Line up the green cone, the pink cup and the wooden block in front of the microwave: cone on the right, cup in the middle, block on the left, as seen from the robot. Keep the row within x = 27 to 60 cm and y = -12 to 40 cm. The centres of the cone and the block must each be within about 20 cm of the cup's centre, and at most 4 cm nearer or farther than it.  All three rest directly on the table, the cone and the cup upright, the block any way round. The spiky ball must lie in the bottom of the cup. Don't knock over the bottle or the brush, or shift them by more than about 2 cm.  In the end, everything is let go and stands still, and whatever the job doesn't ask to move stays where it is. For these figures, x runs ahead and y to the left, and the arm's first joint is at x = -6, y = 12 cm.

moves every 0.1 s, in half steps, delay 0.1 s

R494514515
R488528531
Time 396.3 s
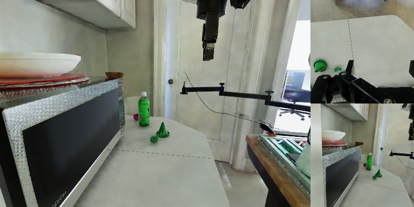C514 R538500363502600500476500403084e654417341

R481546552500504500500
R474560569500508500500
R473564577502510500500
R472566581502514500500
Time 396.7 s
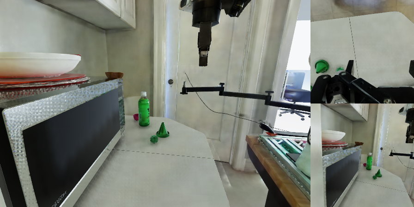C514 R535506368501600499472499404084e650416342

R470566581502516500500
R470564583502520500500
R477548565504514499500
R477548565504518499500
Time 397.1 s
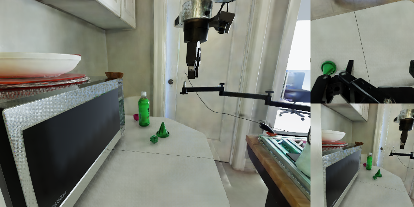C514 R531515379501600498464498407084e641413344

R472548569504522499500
R467550576504528501500
R472540567504524499500
R470544568504526499500
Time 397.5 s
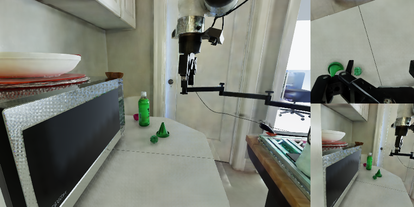C514 R529523387501600498455498411084e633412347

R466546572504530499500
R463552578504534499500
R470542566504526499500
R468546568502528498500
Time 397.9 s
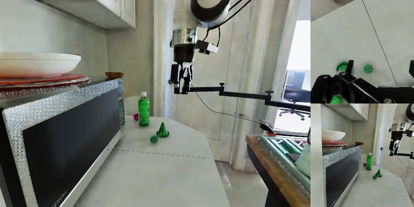C514 R526530395500600499444499417084e624412350

R466550570502530498500
R463556576502534500500
R469546560502528500500
R467552560500528500500
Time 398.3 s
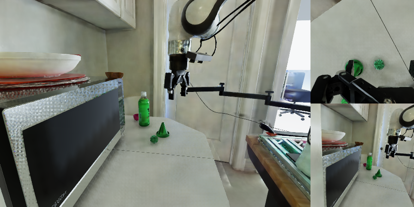C514 R523537404501600500434500425084e615414354

R465554562500530500500
R462560569500534502500
R468548558500528502500
R468554558500528500500
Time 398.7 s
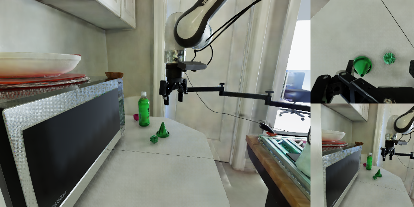C514 R520545413501600500425501434084e606416359

R465558560500528500500
R460564565500530502500
R466554556500524502500
R468560558500522502500
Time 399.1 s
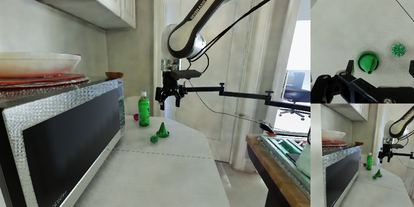C514 R517553420501600500418501443084e597420363

R468560556500522502500
R468558554500520502500
R470554552500520500500
R474540539500514500500
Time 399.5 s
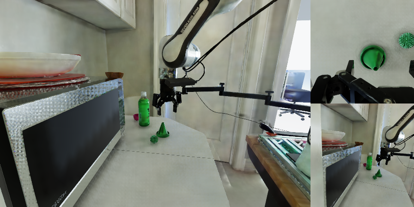C514 R514562427501600500413501450084e589425368

R477534531500512502500
R480530525500510502500
R483526522500508502500
R485524520500508502500
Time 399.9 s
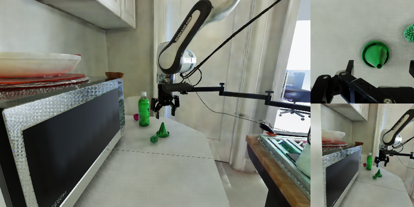C514 R513567431502600500412502453084e584429371

R485522518500508502500
R485520518500506502500
R486520516500506502500
R486520516500506502500
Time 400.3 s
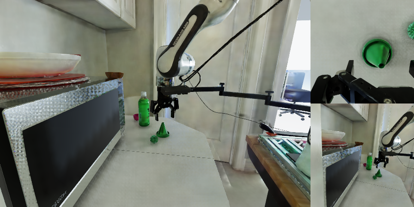C514 R512570432502600500411502454084e582431372

R486516514499506504500
R486510510499506504500
R489506508499504504500
R489502507
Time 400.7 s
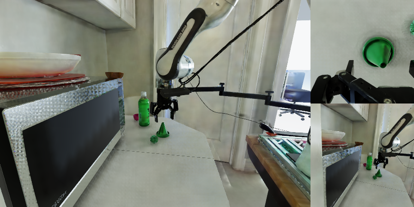C514 R512572433502600501411502455084e580432373

R489500505
R489500505
R492502503
R493502503
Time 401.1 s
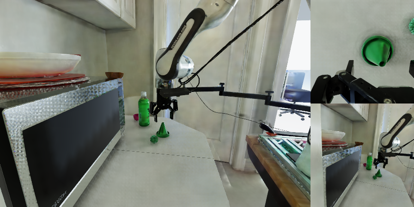C514 R511572434501600501410501456084e580432373

R498502502
hold
hold
hold
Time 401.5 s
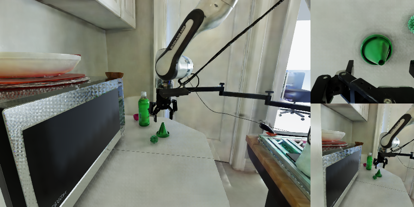C514 R510573434500600500410500457084e580433374

hold
R500522500
R498546502
R500570502
R500586502
R499582504
R497574504
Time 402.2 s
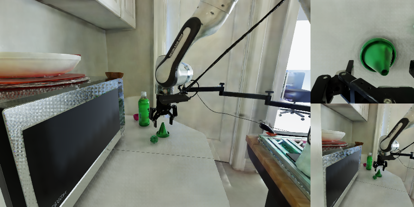C514 R511581434500600500409500458084e576437376

R495554505
R495540505
R495522505
R497508504
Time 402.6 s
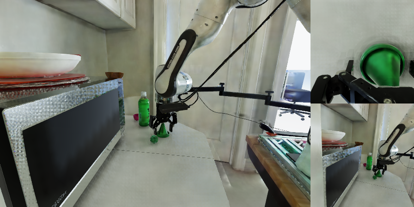C514 R510590434500600501409501458084e572442378

R500504502
R502504502
R502504500
R502504500
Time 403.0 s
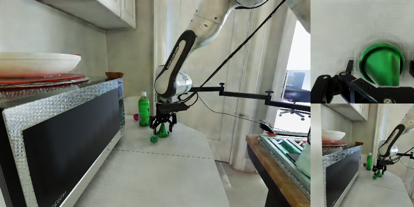C514 R510590434500600501409500458084e572443379

R502504500498498500460
R502504500498500498460
R502504500498500498460
R502504500500500498460
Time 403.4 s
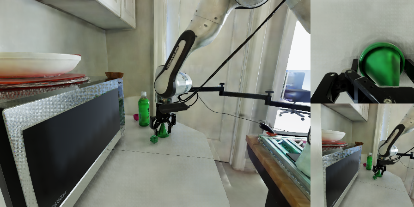C514 R510590434500600500410500457070e572443379

R502506498498500498460
R502504498498500498460
R502504498498500498460
R502504498
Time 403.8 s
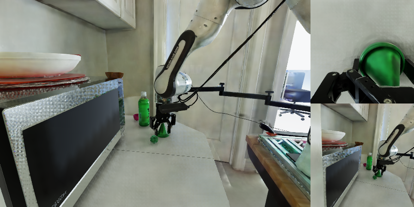C514 R510590435500600500410500457068e572443379

R502504498
R502504498
R502504498
R502490498
R502474498
R502448498
R504424499
R507426497
R511436493
R513454492
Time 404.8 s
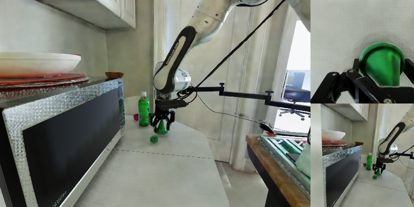C514 R508585436499600500410499457068e573441378

R518468490
R518476488
R520478489
R516478490
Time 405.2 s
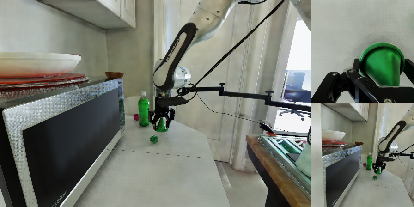C514 R508583435499600499410499457068e575439378

R513480492
R509486493
R507494497
hold
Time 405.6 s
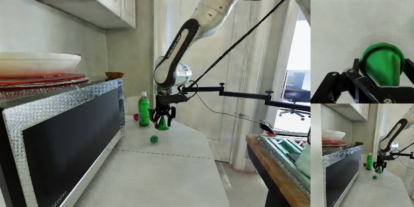C514 R510580434500600499410500456068e576437376

R500504502
R498506502
R495504503
R495504503
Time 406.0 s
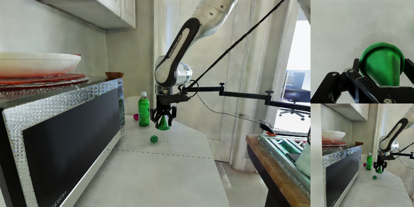C514 R511580434501600499410501456068e576437376

R495504503
R495504503
R495504503
R495504503
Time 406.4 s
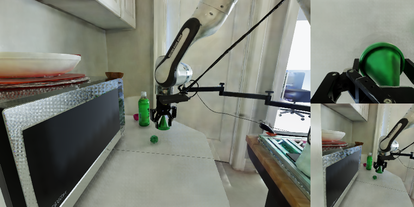C514 R511580434501600499410501457068e576437376

R495504503
R495504503
R495504503
R495504503
R495504503
R493502503
R495502503
R496500501
hold
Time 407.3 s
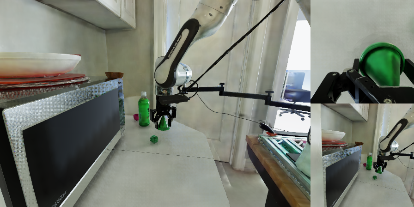C514 R510581434501600499410501457068e576437376

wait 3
R495482491
R492462483
R478440453500492500490
R469420423500482500490
R466426400498476500490
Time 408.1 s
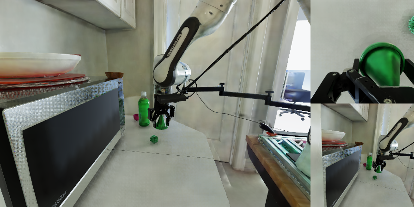C514 R507578433500600501411500455068e576436374

R473440389496472497490
R483458389497470495490
R501474419497478495490
R501488423497474495490
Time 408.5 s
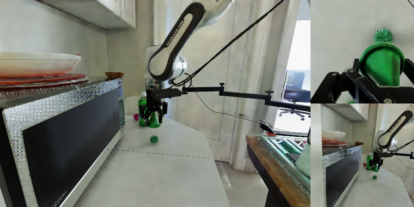C514 R498571419498600502418500443068e578433369

R499496423497472495490
R492502416497466495490
R486510411497462495490
R482520411497460495490
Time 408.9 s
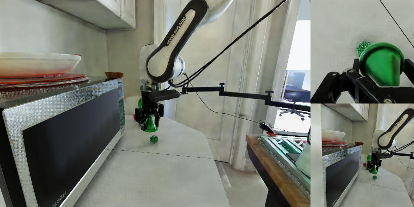C514 R494571408499600502425500434068e577432366

R480530416498458498490
R488526444498468498490
R487540452498470500490
R486546460498472500490
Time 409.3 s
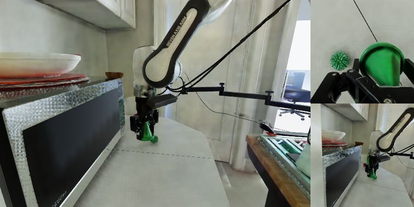C514 R490575395500600501437501422068e574434363

R481552463500474500490
R481550465500476500490
R483536475500482500490
R488532486498486500490
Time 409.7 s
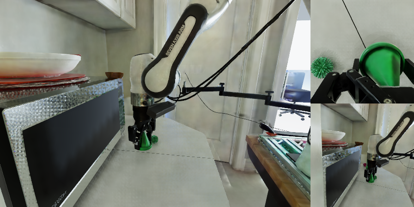C514 R488582388500600501445501417068e571437362

R491528495500488500490
R494528501500490500490
R494526501500490500490
R496524499498490500490
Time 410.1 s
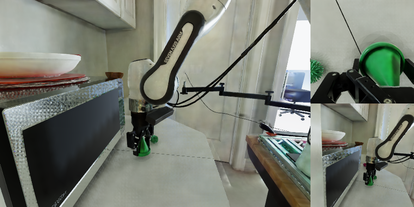C514 R487586387500600501447501415068e568440362

R494522499498492500490
R494520499498492500490
R494520499500492500490
R496516499500492500490
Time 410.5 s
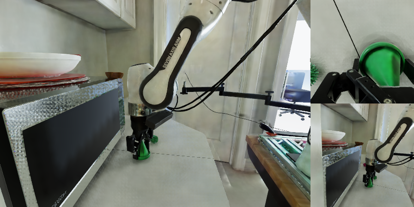C514 R486589386501600501448501415068e566442363

R498510500500492500490
R498504502500494500490
R500504502500494500490
R500504502500494500490
R502504502498494500517
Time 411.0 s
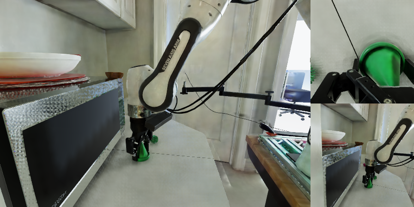C514 R486590386501600501449501414068e565443363

R502504502498494500517
R502504502498496500517
R502504502498498500509
R502504502
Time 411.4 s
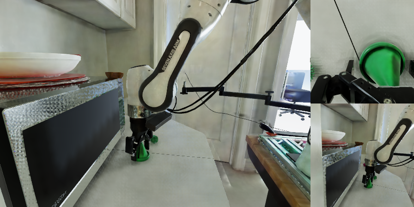C514 R486590386501600501451501413084e565443363

R502504502
R502502502
R502504502
R502504500
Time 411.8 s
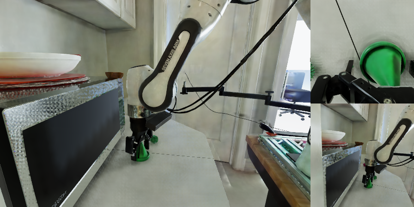C514 R485590386501600501452501412084e565443363

R502504498
R502504498
R503502496
R503502496
R503502496
R503502496
R503502496
R503502496
R503502496
R503502496
R502486498
R504472499
R505434507500496500500
R508396515502490500500
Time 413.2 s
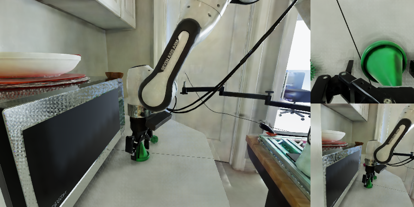C514 R485590387500600500451500413084e566442363

R516356533504482499491
R526328548507474497491
R529358538505480497494
R539364554508474497500
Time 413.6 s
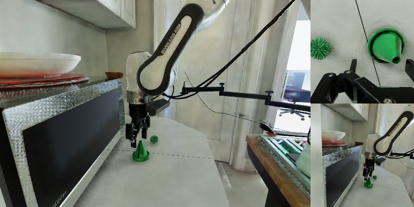C514 R484576392499600501458500409075e571437363

R547372565509468495500
R554372586513458496500
R558368603513454496500
R558370615514448498500
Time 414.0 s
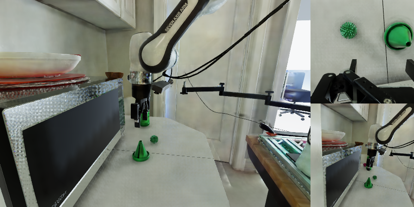C514 R486560403498600504473503404075e580430364

R558378619514446498500
R551398608514450498500
R543414595512454498500
R537428584512458498500
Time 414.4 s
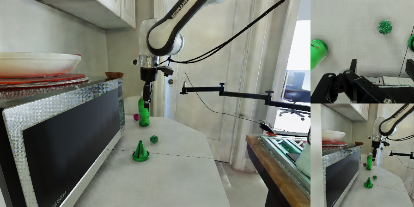C514 R492546421495600508498508400075e588425367

R531438581512460500500
R529442583512460500500
R526444585510462501500
R522450588510462503500
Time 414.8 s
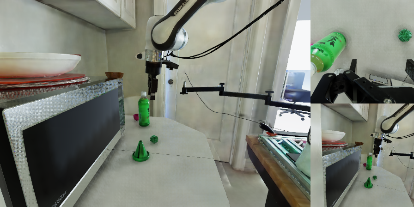C514 R495540435492599511518512402075e591424369

R518454587509462505500
R512462585507464505500
R504472587507464507500
R497482591507464509500
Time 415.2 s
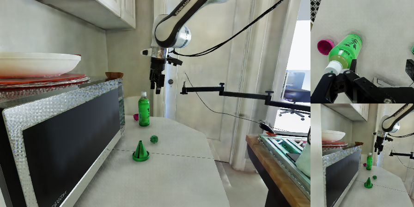C514 R500536449489599513536516408075e593424373

R491490592507464509500
R487500593505464511500
R483506594505464511500
R478510596505464511500
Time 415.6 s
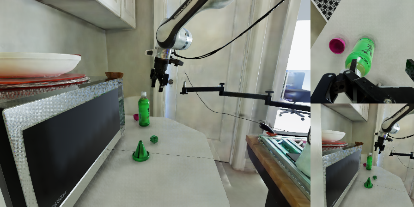C514 R501536462483598512551519416075e592427379

R478506572505474509500
R470512568505474509500
R462520567505472509500
R457526575505470511500
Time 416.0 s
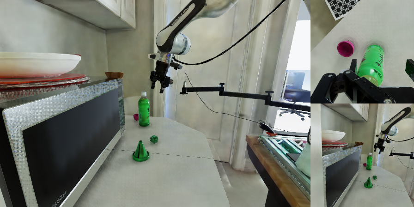C514 R501540474479597510562521425075e590433387

R463522563503476508500
R457532561503476508500
R448540553501476508500
R438546550501472510500
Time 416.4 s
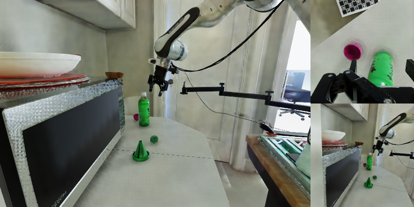C514 R498547483474596508571524434075e588441395

R444536541501478508500
R441540532499480508500
R436544523499480506500
R429550518499478506500
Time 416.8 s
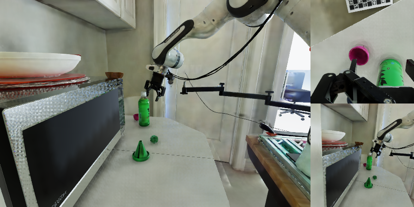C514 R492556489470595505577527442075e585451402

R438538513499482506500
R436542509499482506500
R439540505499484504500
R441538502499484504500
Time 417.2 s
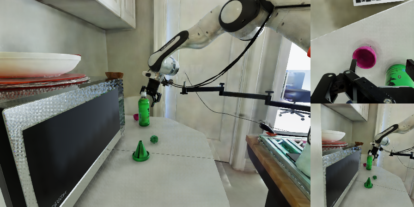C514 R485566490467594502581529449075e581462406

R445532500500486502500
R457518502500490500500
R464510501502492500500
R466504499502494498500
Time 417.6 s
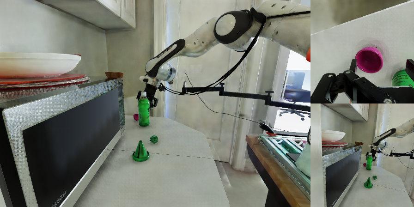C514 R479574490465594500583531453075e579472408

R470502496502494498500
R473500494
R475500494
R477500495
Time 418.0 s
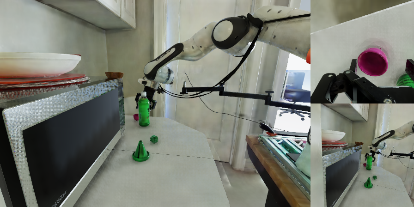C514 R477577490464593499583532454075e577476409

R478498495
R478498495503496496500
R482492495503496496500
R486488496503496496500
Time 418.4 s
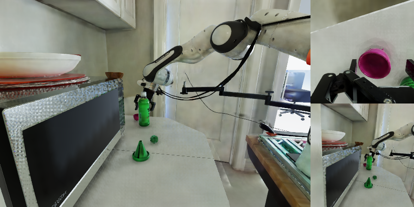C514 R475579490464593499583532454075e576479409

R488484496503496496500
R490482497503496496500
R491480495503496496500
R491480495501496494500
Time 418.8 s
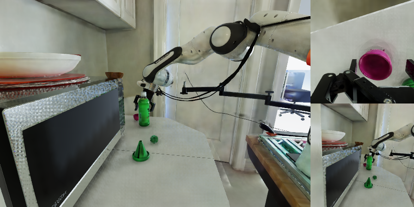C514 R475580490464593499583532455075e576481409

R491482495
R494488497
R498496500
hold
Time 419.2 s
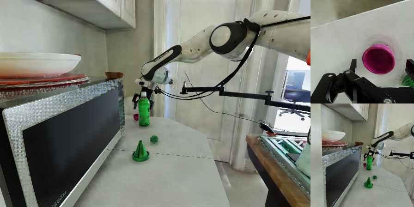C514 R473577489465594498585531458075e575481408

R504506503
R504504503
R502502502
hold
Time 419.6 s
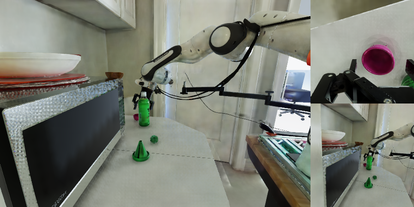C514 R473578489466594499585530457075e575481408

hold
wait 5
R494510497502496502500
R485522494501492504500
R479532493501492504500
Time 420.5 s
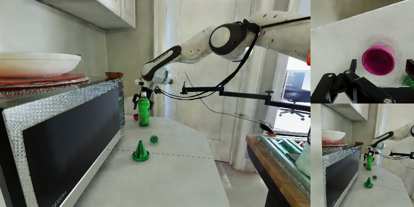C514 R473578489466594499585530456075e575482408

R475538494503492505500
R476536497503492505500
R478532499503492505500
R481524503503494507500
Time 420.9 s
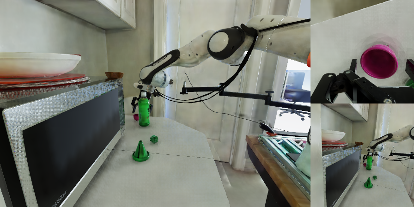C514 R471583487466594498585530457075e573486408

R483518506503494507500
R487510506501494506500
R489504507501494504500
R491500505501494504500
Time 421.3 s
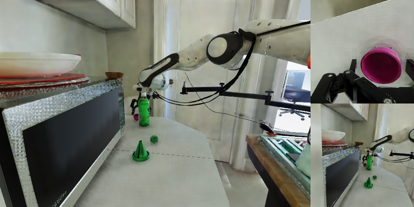C514 R470586487466594499585530458075e573490407

R492498501501494504500
R494498501501494504500
R496498499501494504500
R496500499501496504500
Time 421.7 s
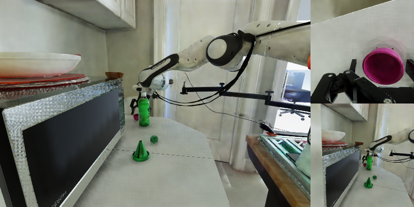C514 R469586488466594499586531458075e572491407

hold
R500500502500498502460
R499500504500500502460
R499500504500500502460
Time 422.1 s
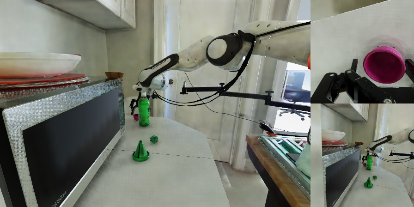C514 R469586487465594498586532460067e573491407

R500500502500500502460
R498500502500500500460
R498500500500500500460
R498500500500500500460
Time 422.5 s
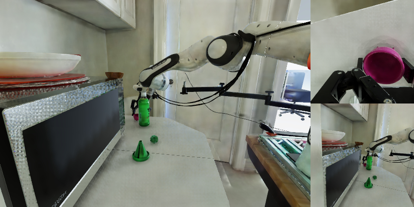C514 R469586488464593498586532460057e573491408

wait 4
R504488501
R510476501
R522452505
R531430506
R532436503
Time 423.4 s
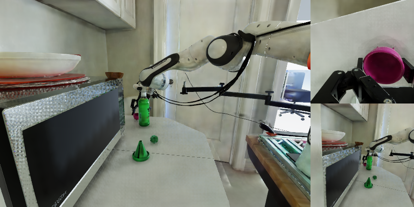C514 R469584489464593499586533460057e573491408

R531452494
R526474486
R521490481
R519496480
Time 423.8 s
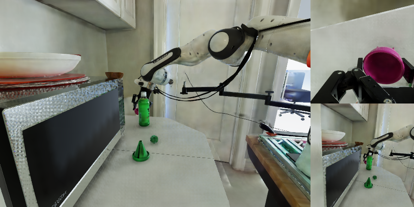C514 R470578491463593500585534460057e575485409

R517494482
R516494484
R515502482
R513514480
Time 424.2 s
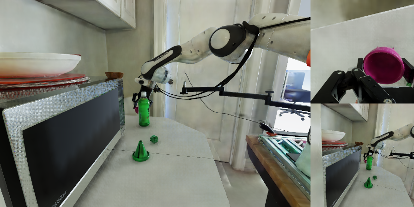C514 R471575491463593500585534461057e575483409

R509524479
R504526484
R499518492
R498508500
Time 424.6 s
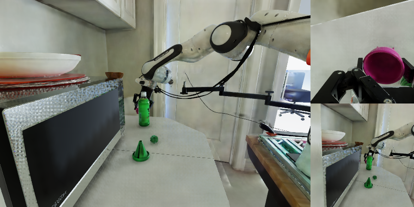C514 R473577489465594498586532460057e576480409

R495500505
R495496507
R495496505
R495496505
R495498505
R495498505
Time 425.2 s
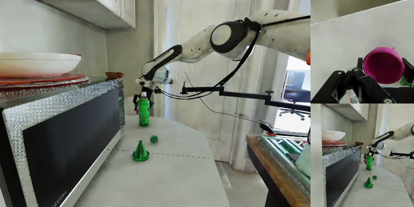C514 R473577488464593498586532460057e576480409

R497500504
hold
R498506500
R500506500
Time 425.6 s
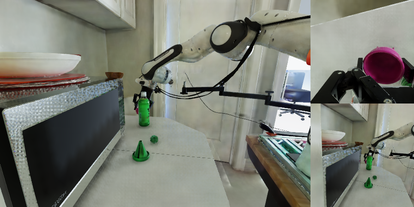C514 R473576489464593498586532460057e576480409

R500506500
R498506498
R498504498
hold
hold
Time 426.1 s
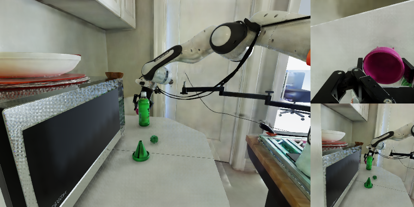C514 R473577489464593498586532460057e576481409

hold
hold
hold
hold
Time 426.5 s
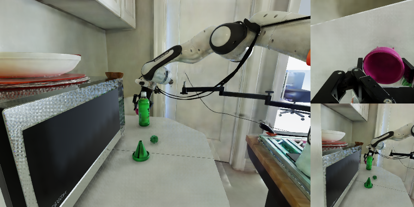C514 R472577489464593498586532460057e576481409

hold
R511484506
R521468511
R544436520500504500490
R565408525500506500490
R589380517498510498490
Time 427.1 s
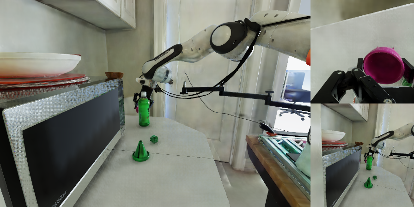C514 R474574492463593499585533460057e577479409

R603364500496512497490
R607358471497516495490
R587398458497512495490
R586402437495516495490
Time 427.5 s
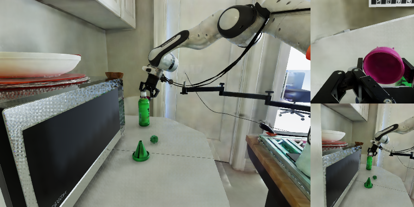C514 R483555498462592502582535455057e583465409

R583408413495520495490
R584402395497526495490
R577412384499528496490
R570426379501528496490
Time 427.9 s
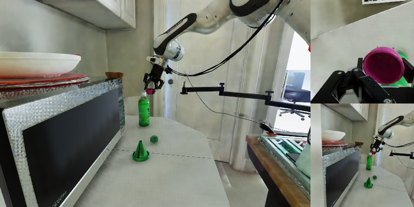C514 R490541490463593502580533449057e589448402

R564442376503526496490
R552466402503522496490
R544480401502522498490
R538488400502524498490
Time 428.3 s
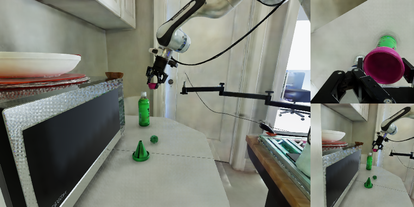C514 R495532476464593505575532442057e594434391

R533490394504526499490
R531490411504520499490
R527492409506520499490
R527496407506522499490
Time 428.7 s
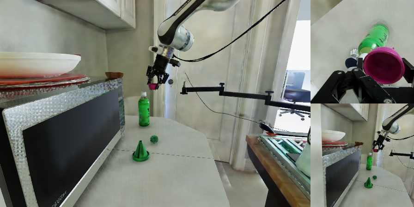C514 R495531464465593506571531436057e597427383

R526500401506526499490
R528502417506522499490
R526504417506522499490
R526508415508522499490
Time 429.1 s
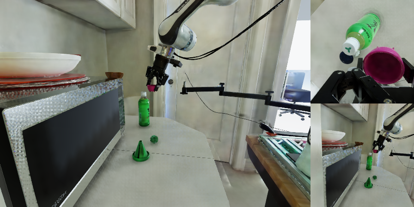C514 R494532452465593509565530430057e598424376

R523514408508524499490
R523510424508520499490
R519512420508520499490
R517514420508520499490
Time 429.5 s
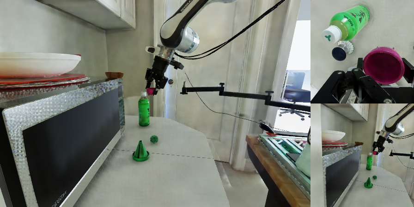C514 R494535440467594511559530425057e599421371

R515518411508522499490
R514512427508518501490
R513514423506518501490
R511516421506520503490
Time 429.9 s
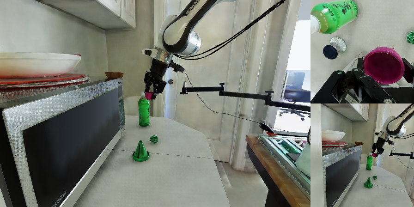C514 R492538430470594515553530421057e598420367

R510522415506522503490
R510516429506518503490
R509518422506516503490
R507520422505518505490
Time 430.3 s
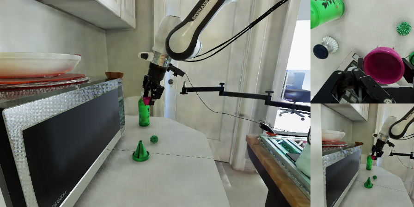C514 R491542419472594518546529416057e597420365

R502526411505520505490
R504520426505514507490
R501526421503514507490
R499530421503516507490
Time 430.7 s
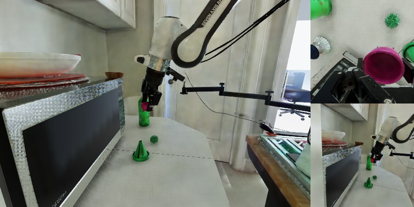C514 R490546409474594522540531414057e595420362

R496538413501518506490
R496532427501512506490
R495538423499512506490
R495542423499512506490
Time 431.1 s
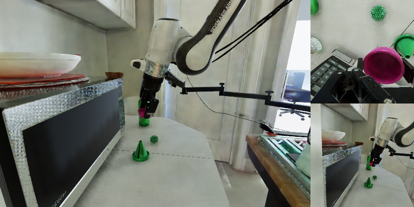C514 R488550399476594524533532411057e593421360

R492546416501514506490
R492538428499510506490
R488540426499510506490
R484544427499512506490
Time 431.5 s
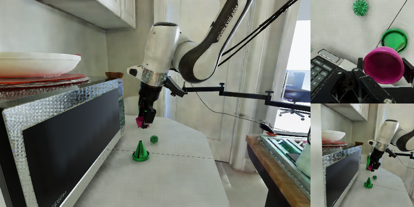C514 R487556389477594526527532409057e589423357

R481550421501514504490
R485542433501510504490
R485548433502508502490
R487552436502510502490
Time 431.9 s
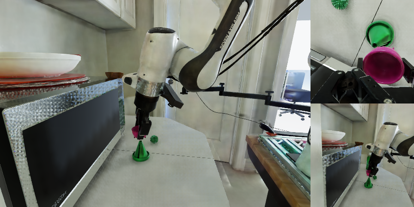C514 R484562379478594527522532408057e583425355

R488558430502512502490
R492546442502508502490
R492554442502508502490
R491554448502508502490
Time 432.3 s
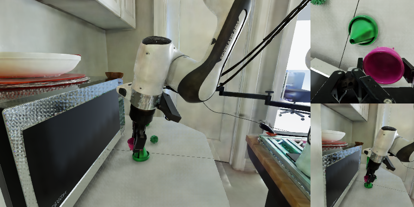C514 R482570370479594528517532407057e578429351

R493556451502508502490
R493554452502506500490
R495540463
R498536473
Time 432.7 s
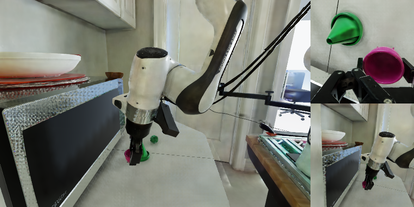C514 R480577363480594529514532406057e572433348

R501532482
R504530484
R504528484
R505524482
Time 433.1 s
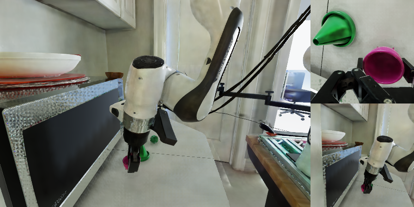C514 R479581362481594530513532406057e569436347

R505522480
R505522480
R505522480499500504490
R505518482
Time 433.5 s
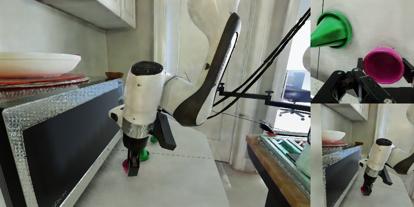C514 R479584361481593530513533407057e567438346

R505512482
R506508483
R506504485
R508504485
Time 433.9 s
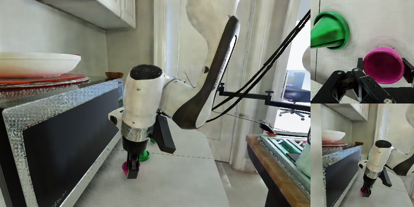C514 R479586361482593531513534407057e566439345

R508504485497500504525
R508504485497500504525
R510502487496500501525
R509502493498500502517
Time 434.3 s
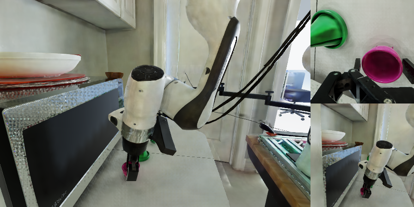C514 R479586360480593531512534407069e566440345

R508500497498500500509
R508498501
R504496501
R502494500
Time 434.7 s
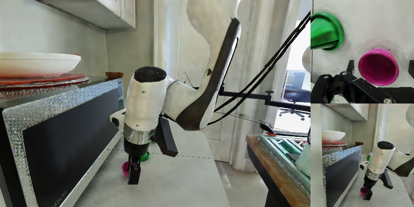C514 R480587359480593530512533406082e566440345

R502494500
R502494500
R502494500
R502494500
R502496500
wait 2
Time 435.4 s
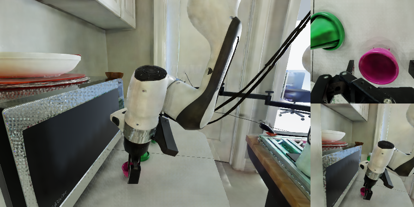C514 R480586359480593530512533406082e566439345

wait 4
R504486499
R511472495
R523444507498500498500
R538420519497502495500
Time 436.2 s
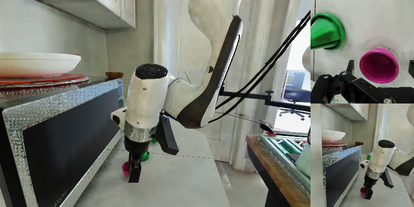C514 R480585359479593529512532406082e568438346

R551410556491506491484
R558406587488510486484
R558424601486510486487
R552442602484510486500
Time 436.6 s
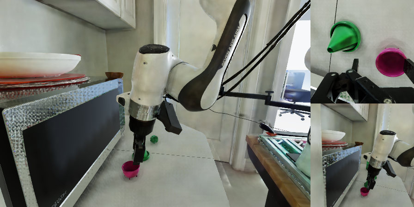C514 R485573366483595525509527404068e576430351

R546460589484510486500
R539474580484510486500
R531482577482510485500
R528486577482510487500
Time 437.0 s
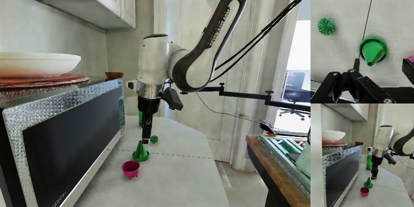C514 R491567382490598518503519402066e583426358

R521490582481510489500
R514494587483510490500
R510498586483510490500
R505514581483508492500
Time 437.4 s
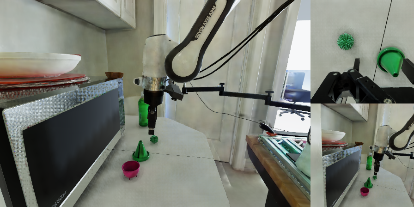C514 R497565395495599511498510401066e586425364

R498530572485506494500
R493542564487506494500
R489546551487504494500
R483538532491502495500
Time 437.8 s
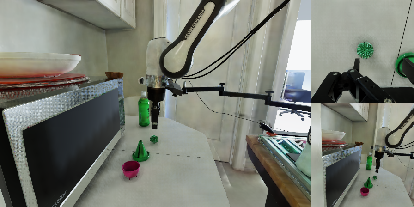C514 R500567407498600505494505400066e586427369

R481536522492500497500
R480534513494500497500
R480534511494500497500
R482532512494500497500
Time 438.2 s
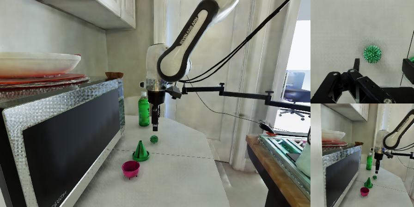C514 R501571411499600503493503400066e584430372

R482532514
R482530514
R482530514
R482530514
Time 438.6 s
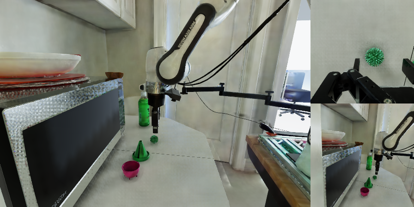C514 R501574412500600502492502400066e582431374

R480524511
R480520509
R480516509
R480514509
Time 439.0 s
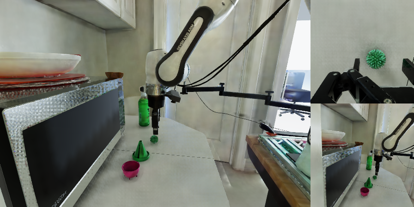C514 R501576412501600502492502400066e581432375

R480512509
R480512509
R483512508
R487510504
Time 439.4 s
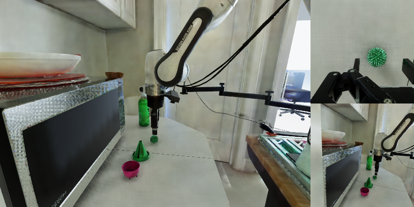C514 R500576413500600501493501400066e580433375

R493508503
hold
hold
R502496498
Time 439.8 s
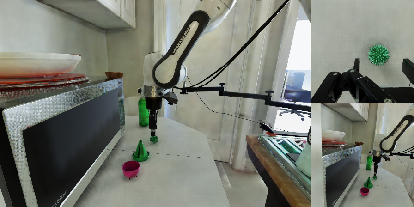C514 R498578413500600501493501400066e579435376

R504494499
R504494499
R504496499
R504496499
R504496499
R504496499
R504496499
R504496499
R505496497
R505496497
R505498497
R505498497
R505500497
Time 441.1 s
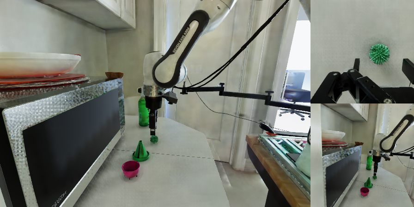C514 R498577414500600501493501400066e579435376

R505500497
hold
hold
hold
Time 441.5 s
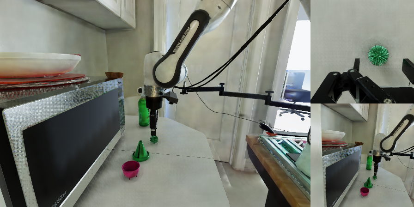C514 R499577413500600501493501400066e579434376

R500516500
R500530500
R498536500
R494542501
R490544503
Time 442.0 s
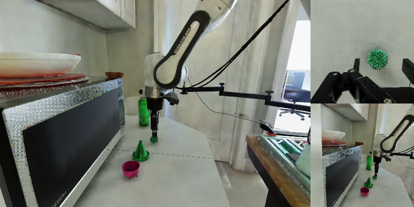C514 R500579412502600500493500400066e579435376

R485544506
R483542508
R480536509501502506500
R479534509501502506500
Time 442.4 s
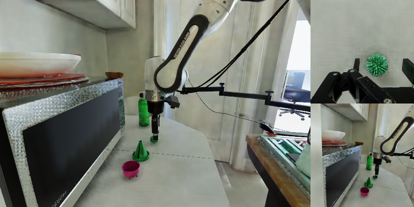C514 R501582412503600500493500400066e577436377

R479534509501502506500
R477534509501500506500
R477530509501500506500
R476526511501500506500
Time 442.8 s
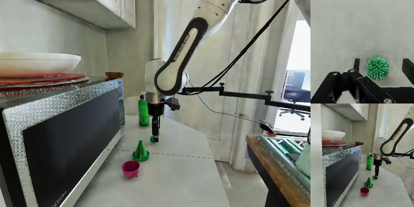C514 R502585412503600499493500400066e577437377

R476522511501500506500
R476518511503500507500
R476518513503500507500
R476518511
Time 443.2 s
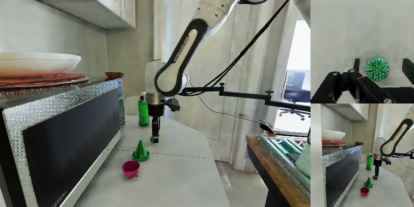C514 R501585412502600499493500400066e576438377

R480518509501500504460
R485514508502500502460
R491508507500500500460
R495502503500500500460
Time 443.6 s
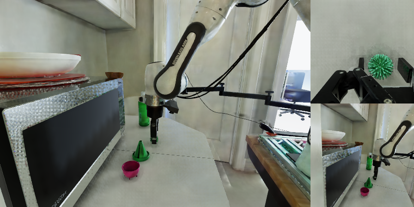C514 R499587412500600500493500400049e575440378

R500498502500500500460
R502496500500500498465
R504496499500500498473
R504496499500500498473
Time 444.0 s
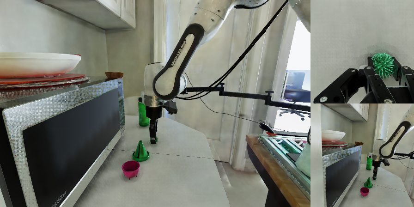C514 R498588413500600500492500400028e574441379

R506496499500500498473
R506496499
R504496499
R504496499
R504496499
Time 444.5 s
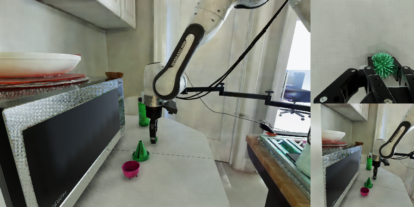C514 R498588413500600500493500400028e574440379

R504496499
R504496499
R504496499
R502496498
R502496498
hold
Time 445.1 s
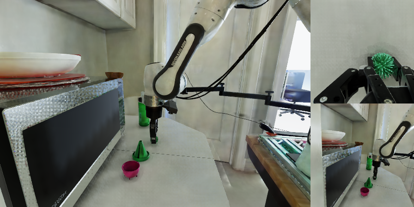C514 R499588413501600500493500400028e574440379

hold
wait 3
R501484496
R501468494
R497438479
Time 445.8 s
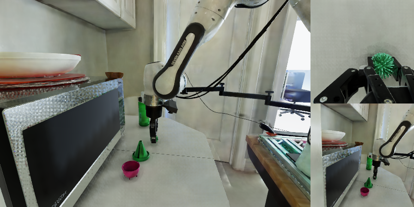C514 R498587413501600500492500400028e575439378

R493414465500502502490
R487398436499504504490
R484392411499506506490
R482408398499506506490
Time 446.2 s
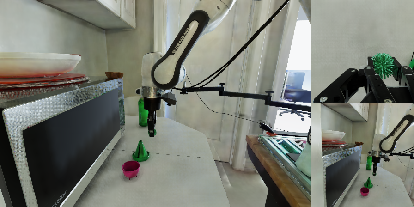C514 R496576409500600501492501400028e579434374

R483426395499506506490
R486444401497506506490
R483460405497506506490
R479470406497508506490
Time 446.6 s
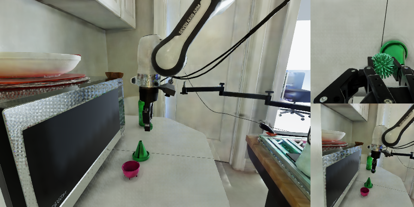C514 R492564395497600502490502401028e584427366

R477474406497508506490
R471484403497508506490
R467490402497506506490
R467496406497506506490
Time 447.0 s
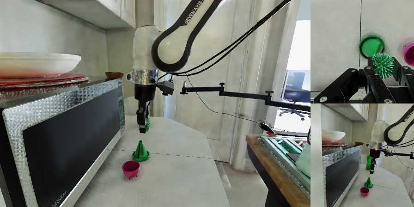C514 R489560382495600503487502401028e585425361

R466512410497504506490
R465522420499504506490
R463530432499504506490
R463536446499502506490
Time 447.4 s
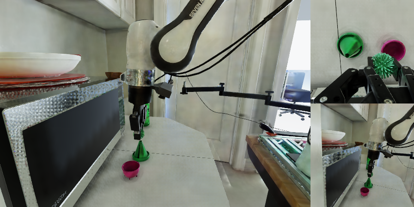C514 R486560368495600502485501401028e584425358

R465534465499502508490
R465536477499502508490
R466536485499500506490
R467536487499500506490
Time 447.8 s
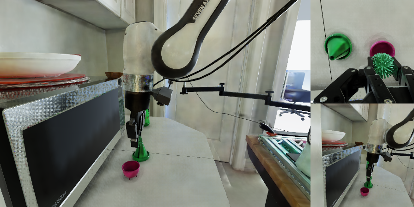C514 R485563362494600502484501401028e582427356

R465536489499500506490
R465534489499500506490
R465534489499500506490
R465532489499500506490
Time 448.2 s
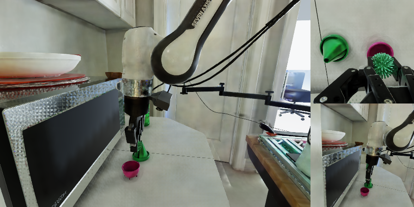C514 R484566361495600502484501401028e580428356

R467532489499500506490
R469526494501500506490
R470522496501500506490
R470516498501500506490
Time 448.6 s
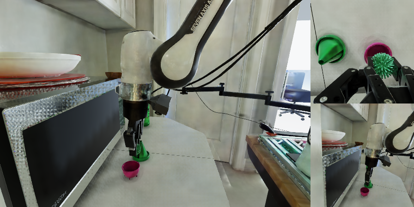C514 R483569360495600502484501401028e578429356

R472514498499500506490
R472514500499500506490
R476514499
R484512498
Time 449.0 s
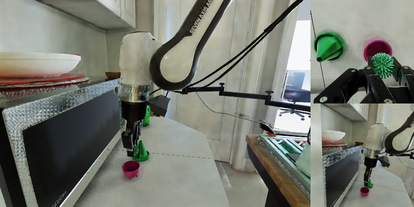C514 R481569360493600502484501401028e577430356

R490508499
R496502499
hold
R502494500
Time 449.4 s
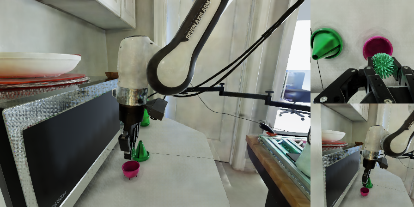C514 R479571359492600502484501401028e575432356

R504494499
R506496499
R506496499
R506496499
R506496499
R506496499
R506496499
R506496499
R506496499
R506496499
R506498499
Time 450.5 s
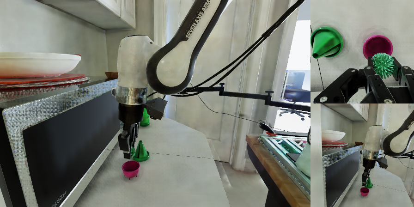C514 R479571359492600502483501401028e575432356

R506500499
R504500499
hold
hold
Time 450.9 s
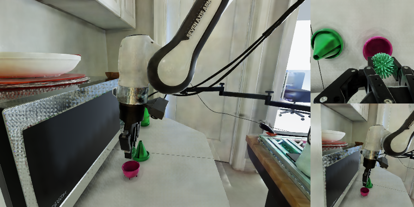C514 R480571359492600502483501401028e575431356

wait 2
R500516500
R500528500
R498534500
R496540501
R490542501
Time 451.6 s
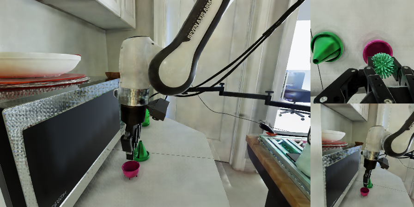C514 R481572359493600502483501401028e575431356

R488542502
R485540504
R485532504
R483530504
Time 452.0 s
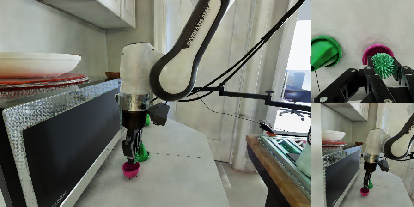C514 R482576359494600501483500401028e573433357

R483530504
R481530503
R481528505
R481524505
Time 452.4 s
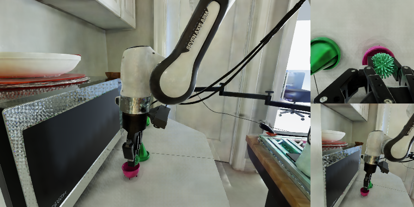C514 R482578359494600501483500401028e572434357

R481520505
R479516505
R479514505
R481514503
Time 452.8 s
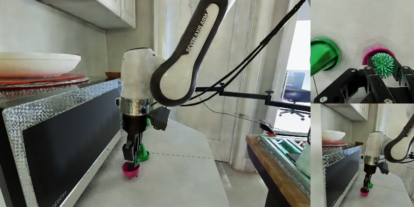C514 R482579359493600501483500401028e572435357

R485512504502498502529
R492508503502500502529
R495504503502500500529
R500498502500502500520
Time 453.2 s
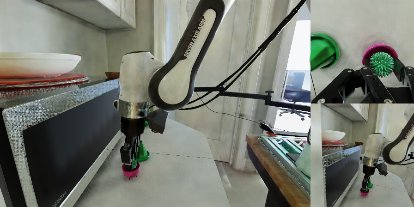C514 R480581359492600501484500401041e570436357

R500496500500502500511
R502496498
R504496499
R504496499
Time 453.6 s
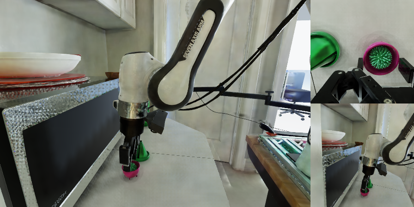C514 R479581360491600502484500401056e570437357

R504496499
R504496499
R504496499
R504496499
R504496499
R504496499
R504498499
R504498499
R504498501
R506498501
R506498501
R506498501
R506500501
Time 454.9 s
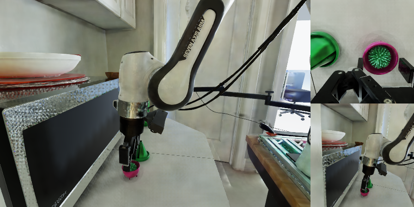C514 R479581359491600502484500401056e570436357

R504500501
hold
hold
hold
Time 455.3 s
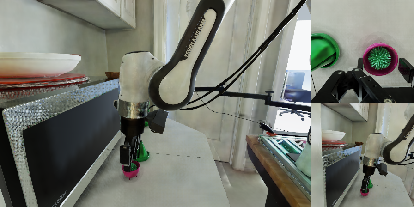C514 R480580359492600502484500401056e571436357

hold
R499482504
R499464506
R496428516
R492400525500496500500
R488376541500492500500
R485362550498490502500
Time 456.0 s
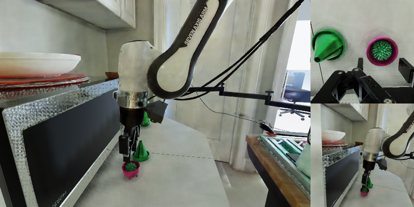C514 R479571362492600503483501401056e575432357

R480358556496486501500
R474360557496484501500
R470364556496482501500
R466368554494482501500
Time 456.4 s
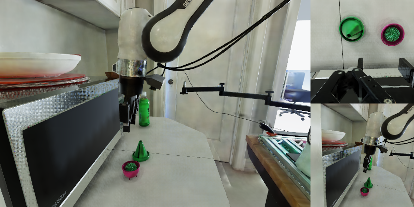C514 R478550372492600505487503401056e585425358

R464370553492480501500
R462370553492480501500
R458370555492478501500
R454372554492478503500
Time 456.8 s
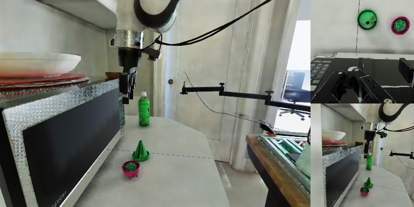C514 R476530383492600505493504400056e591421358

R449374557492478503500
R447378561492478503500
R440386570490478501500
R430396579490478501500
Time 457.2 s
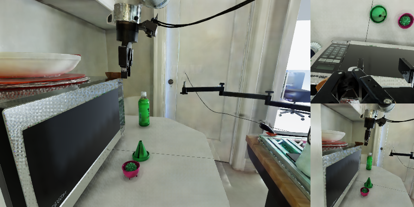C514 R473510393492600505500505400056e592421359

R420432582490482503500
R412468576490484503500
R414498567490486503500
R420512553490486503500
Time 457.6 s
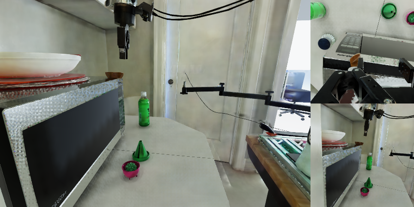C514 R469496405493600504505505400056e588424363

R430516535490486503500
R440522524492488503500
R447526517492488503500
R452528513493490505500
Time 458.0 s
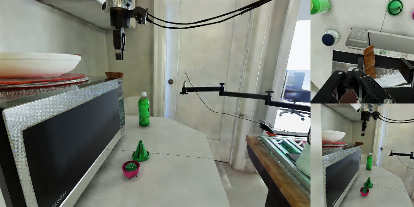C514 R463497412493600503507503400056e581430368

R456528512493490505500
R458528510493490505500
R458526510493490505500
R458526510493490505500
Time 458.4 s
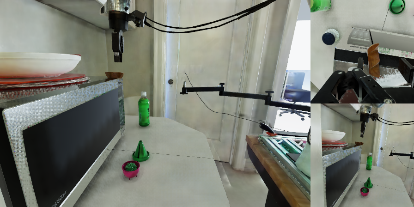C514 R462499413494600502507503400056e579432369

R460526511493490505500
R463524507495490505500
R465520503495490505500
R467516501495492505500
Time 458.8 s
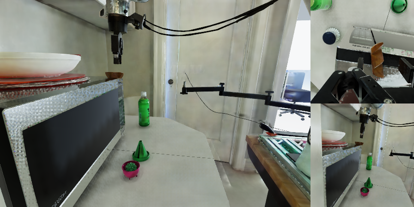C514 R461500415494600502508502400056e577433370

R467514501495492505500
R468514499495492505500
R470514500495492505500
R476510499495494503500
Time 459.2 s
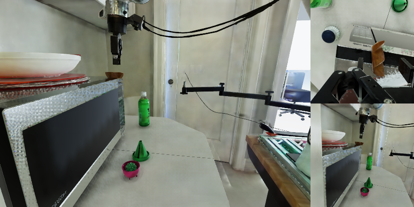C514 R459501415493600501510501400056e576435371

R482506499
R490500499
R496496497
R502494498
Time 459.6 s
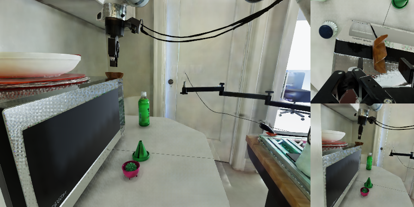C514 R456503415492600499512500401056e574437372

R504496499
R506498499
R508500499
R508500499
R508500497
R507500497
R507500497
R507500497
R507500497
R507500497
R507500497
R504500499
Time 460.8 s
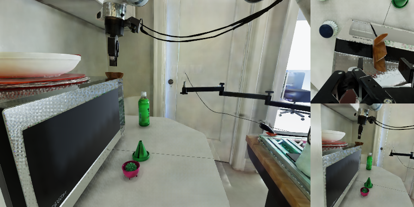C514 R456503415491600499512500401056e574437372

R504500499
R504498499
hold
hold
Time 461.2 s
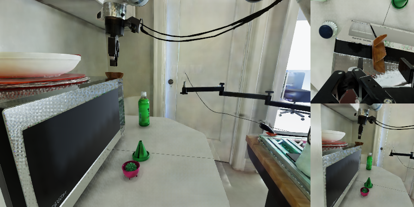C514 R456502415492600499512500401056e574437372

hold
hold
hold
R498520500500496500500
R498538500500492500500
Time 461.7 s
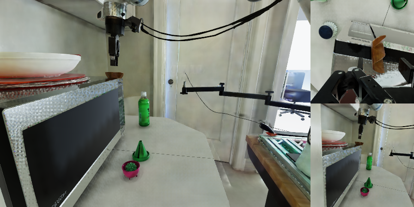C514 R457502415492600499512500401056e575436372

R496550499500490502500
R492556503501490504500
R489548505501492504500
R489540505501494504500
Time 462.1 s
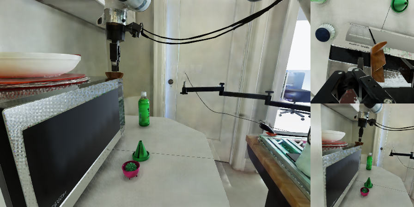C514 R458509414494600498514499401056e575436372

R487524504501496504500
R485512506501496506500
R485504506503496507500
R485502506503496507500
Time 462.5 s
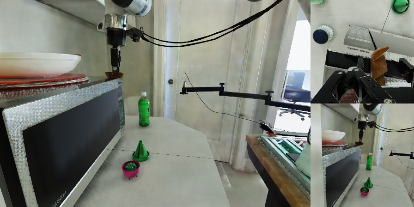C514 R458512414494600498514499401056e575436372

R485502506501496504460
R487502506501496504460
R489502505501496504460
R489502505501496504460
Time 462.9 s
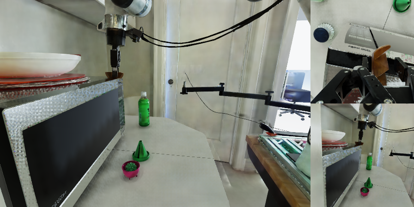C514 R457512414493600499515500401039e575436372

R494502501500498502466
R496502499500498500476
R498502500500500500477
R498502500500500500477
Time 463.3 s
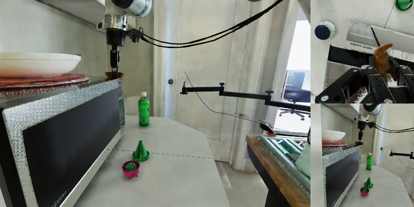C514 R457512415491600499516500401024e575436372

R498502500500500500477
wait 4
R500490502
R500478502
R502456502
R504434503
R508438501
R512452498
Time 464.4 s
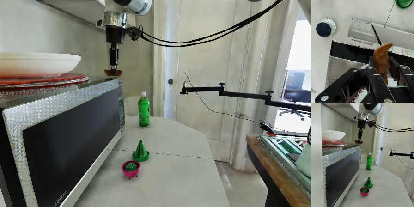C514 R455509415490599499516501401024e575436372

R515468496
R515482496
R515486496499500494490
R513486496
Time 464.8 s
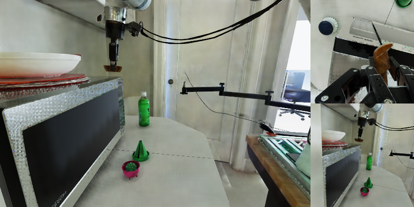C514 R456506415489599500516501401024e575436372

R510486497
R506488499
R502494500
hold
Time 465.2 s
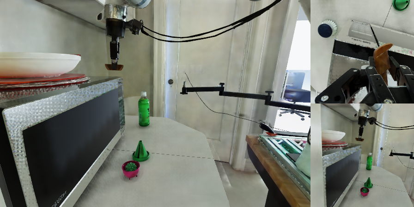C514 R457504415491600499516500401024e575436372

hold
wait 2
R508498485
R519494468
R532496444500502500490
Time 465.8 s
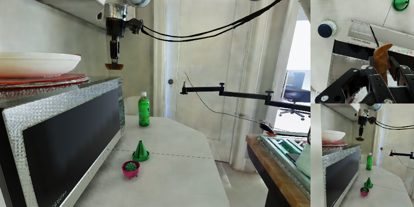C514 R457504414492600499517500401024e576435371

R547496424
R552498420500508502490
R555504415501512504490
R557512413501514504490
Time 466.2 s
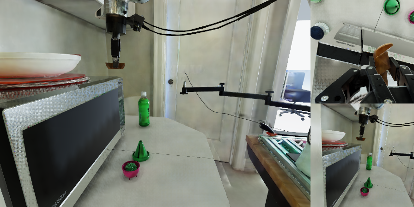C514 R461503405494600499518500402024e580431367

R560518407501516504490
R548518432499514504490
R544524432499514506490
R542530431499516506490
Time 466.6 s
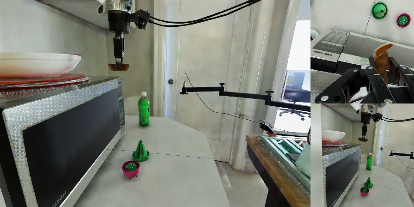C514 R467504394495600499514500401024e587424362

R543536421499518506490
R535530436499516506490
R532538434499516508490
R529546435499518508490
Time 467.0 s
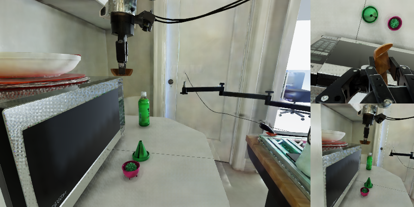C514 R472508384495600500510500401024e591421358

R528556429499520508490
R524544445499516506490
R518552446499518506490
R513558449501518506490
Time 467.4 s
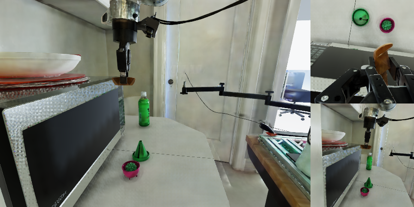C514 R475515375495600500505500400024e594420355

R512570445501520508490
R510556457501516506490
R508560459501516506490
R501566462503518507490
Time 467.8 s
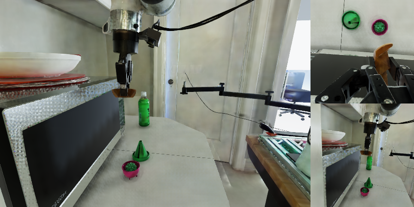C514 R476524368494600499499499400024e593420354

R498578459503520507490
R497566467503516505490
R493572465503516505490
R489574464503518505490
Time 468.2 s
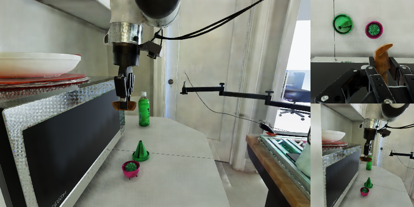C514 R477533362494600500492499400024e591421353

R488584458503518507490
R490566468503514507490
R491570464501514504490
R491570462501516504490
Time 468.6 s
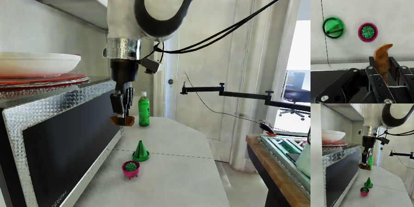C514 R476543356494600501487500401024e587423353

R488578454503518507490
R491562464503514507490
R491566460503514507490
R492568458501516504490
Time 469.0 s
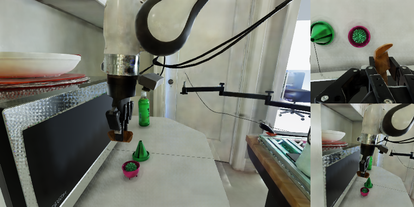C514 R476552350494600501481500402024e582426352

R493576452501516504490
R493560463501514504490
R491566460501512506490
R490568458503514507490
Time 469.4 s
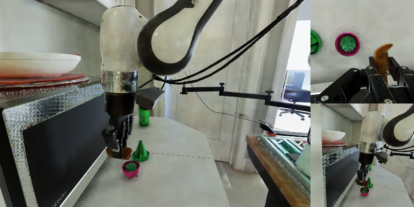C514 R476561343495600501477500403024e577429351

R491576452503514507490
R491560462501512506490
R489566462501510506490
R488566468501510506490
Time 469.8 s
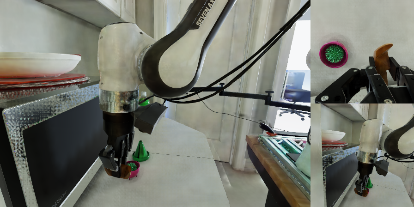C514 R476570336494600502473501404024e572433348

R486566470501510506490
R486564470501510504490
R485548478501508504490
R484542486501508506490
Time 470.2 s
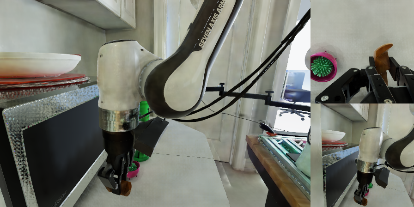C514 R477579332495600503470501405024e568437346

R483536494501506506490
R484532496501506506490
R484530496501506506490
R486528496501506506490
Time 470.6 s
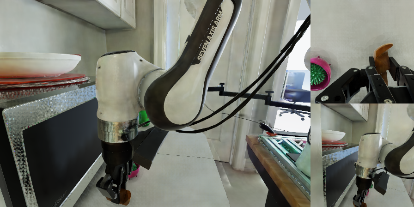C514 R477583331495600503469501405024e566440345

R487528494501506506490
R487528494501504506490
R487528494501504506490
R488522496501504506490
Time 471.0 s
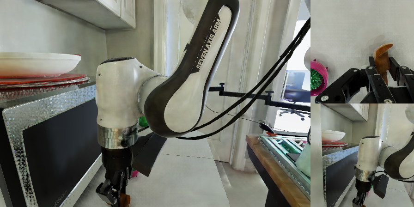C514 R476586330494600503469501405024e564442345

R488516496501504506490
R488510498501504506490
R488506498501504504490
R490506499501504504533
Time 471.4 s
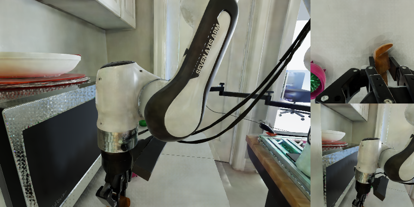C514 R476588330494600503469501405024e563443345

R490506499501504504533
R492506497499504504532
R494506497499504504523
R498504500500502502515
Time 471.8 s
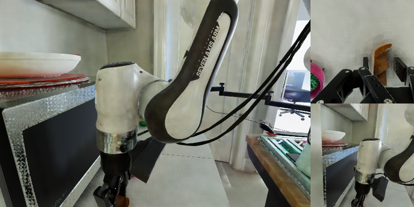C514 R475588330493600503467501405046e563443344

R500502502500500500506
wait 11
R502484500
R502470500
R502438498
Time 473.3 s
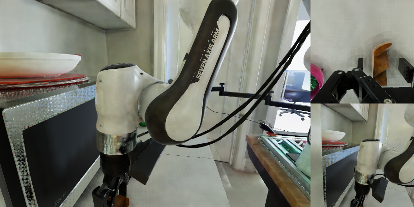C514 R474589330492600503467500406056e563443344

R504410499
R508382499
R512366498
R519380497
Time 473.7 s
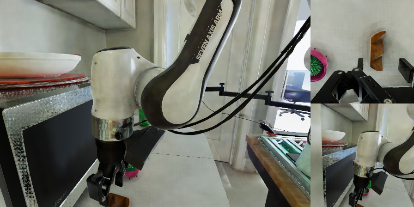C514 R472579330491599504467501406056e566439345

R525400495
R531440494
R531470494
R531490494
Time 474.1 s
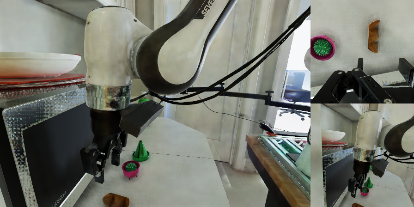C514 R471564330490599505467502406056e573433345

R527498494
R525496493
R521494493
R519492495
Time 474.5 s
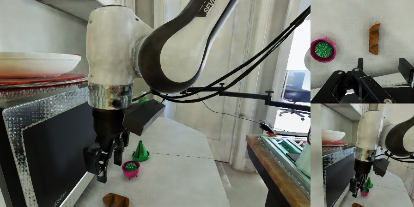C514 R473565330491600504467501406056e574432345

R512492498
R508492499
R504496501
hold
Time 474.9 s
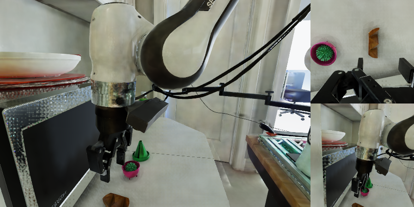C514 R475564329492600503467501406056e575431345

hold
R498504500
R496504499
R496502499
R496502499
R496502499
R496502499
R496502499
R496502499
R496502499
R496502499
R496502499
R496502499
R496502499
R496502499
R496502499
R496502499
R496502499
R496502499
hold
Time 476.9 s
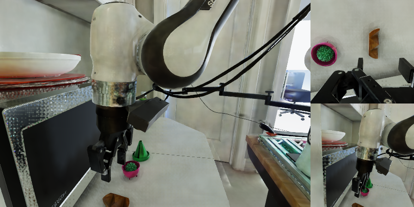C514 R475564330493600503467501406056e575431345

hold
hold
hold
hold
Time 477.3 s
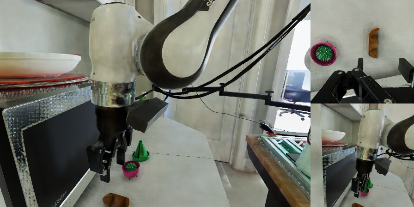C514 R475564329493600503467500406056e575431345

done
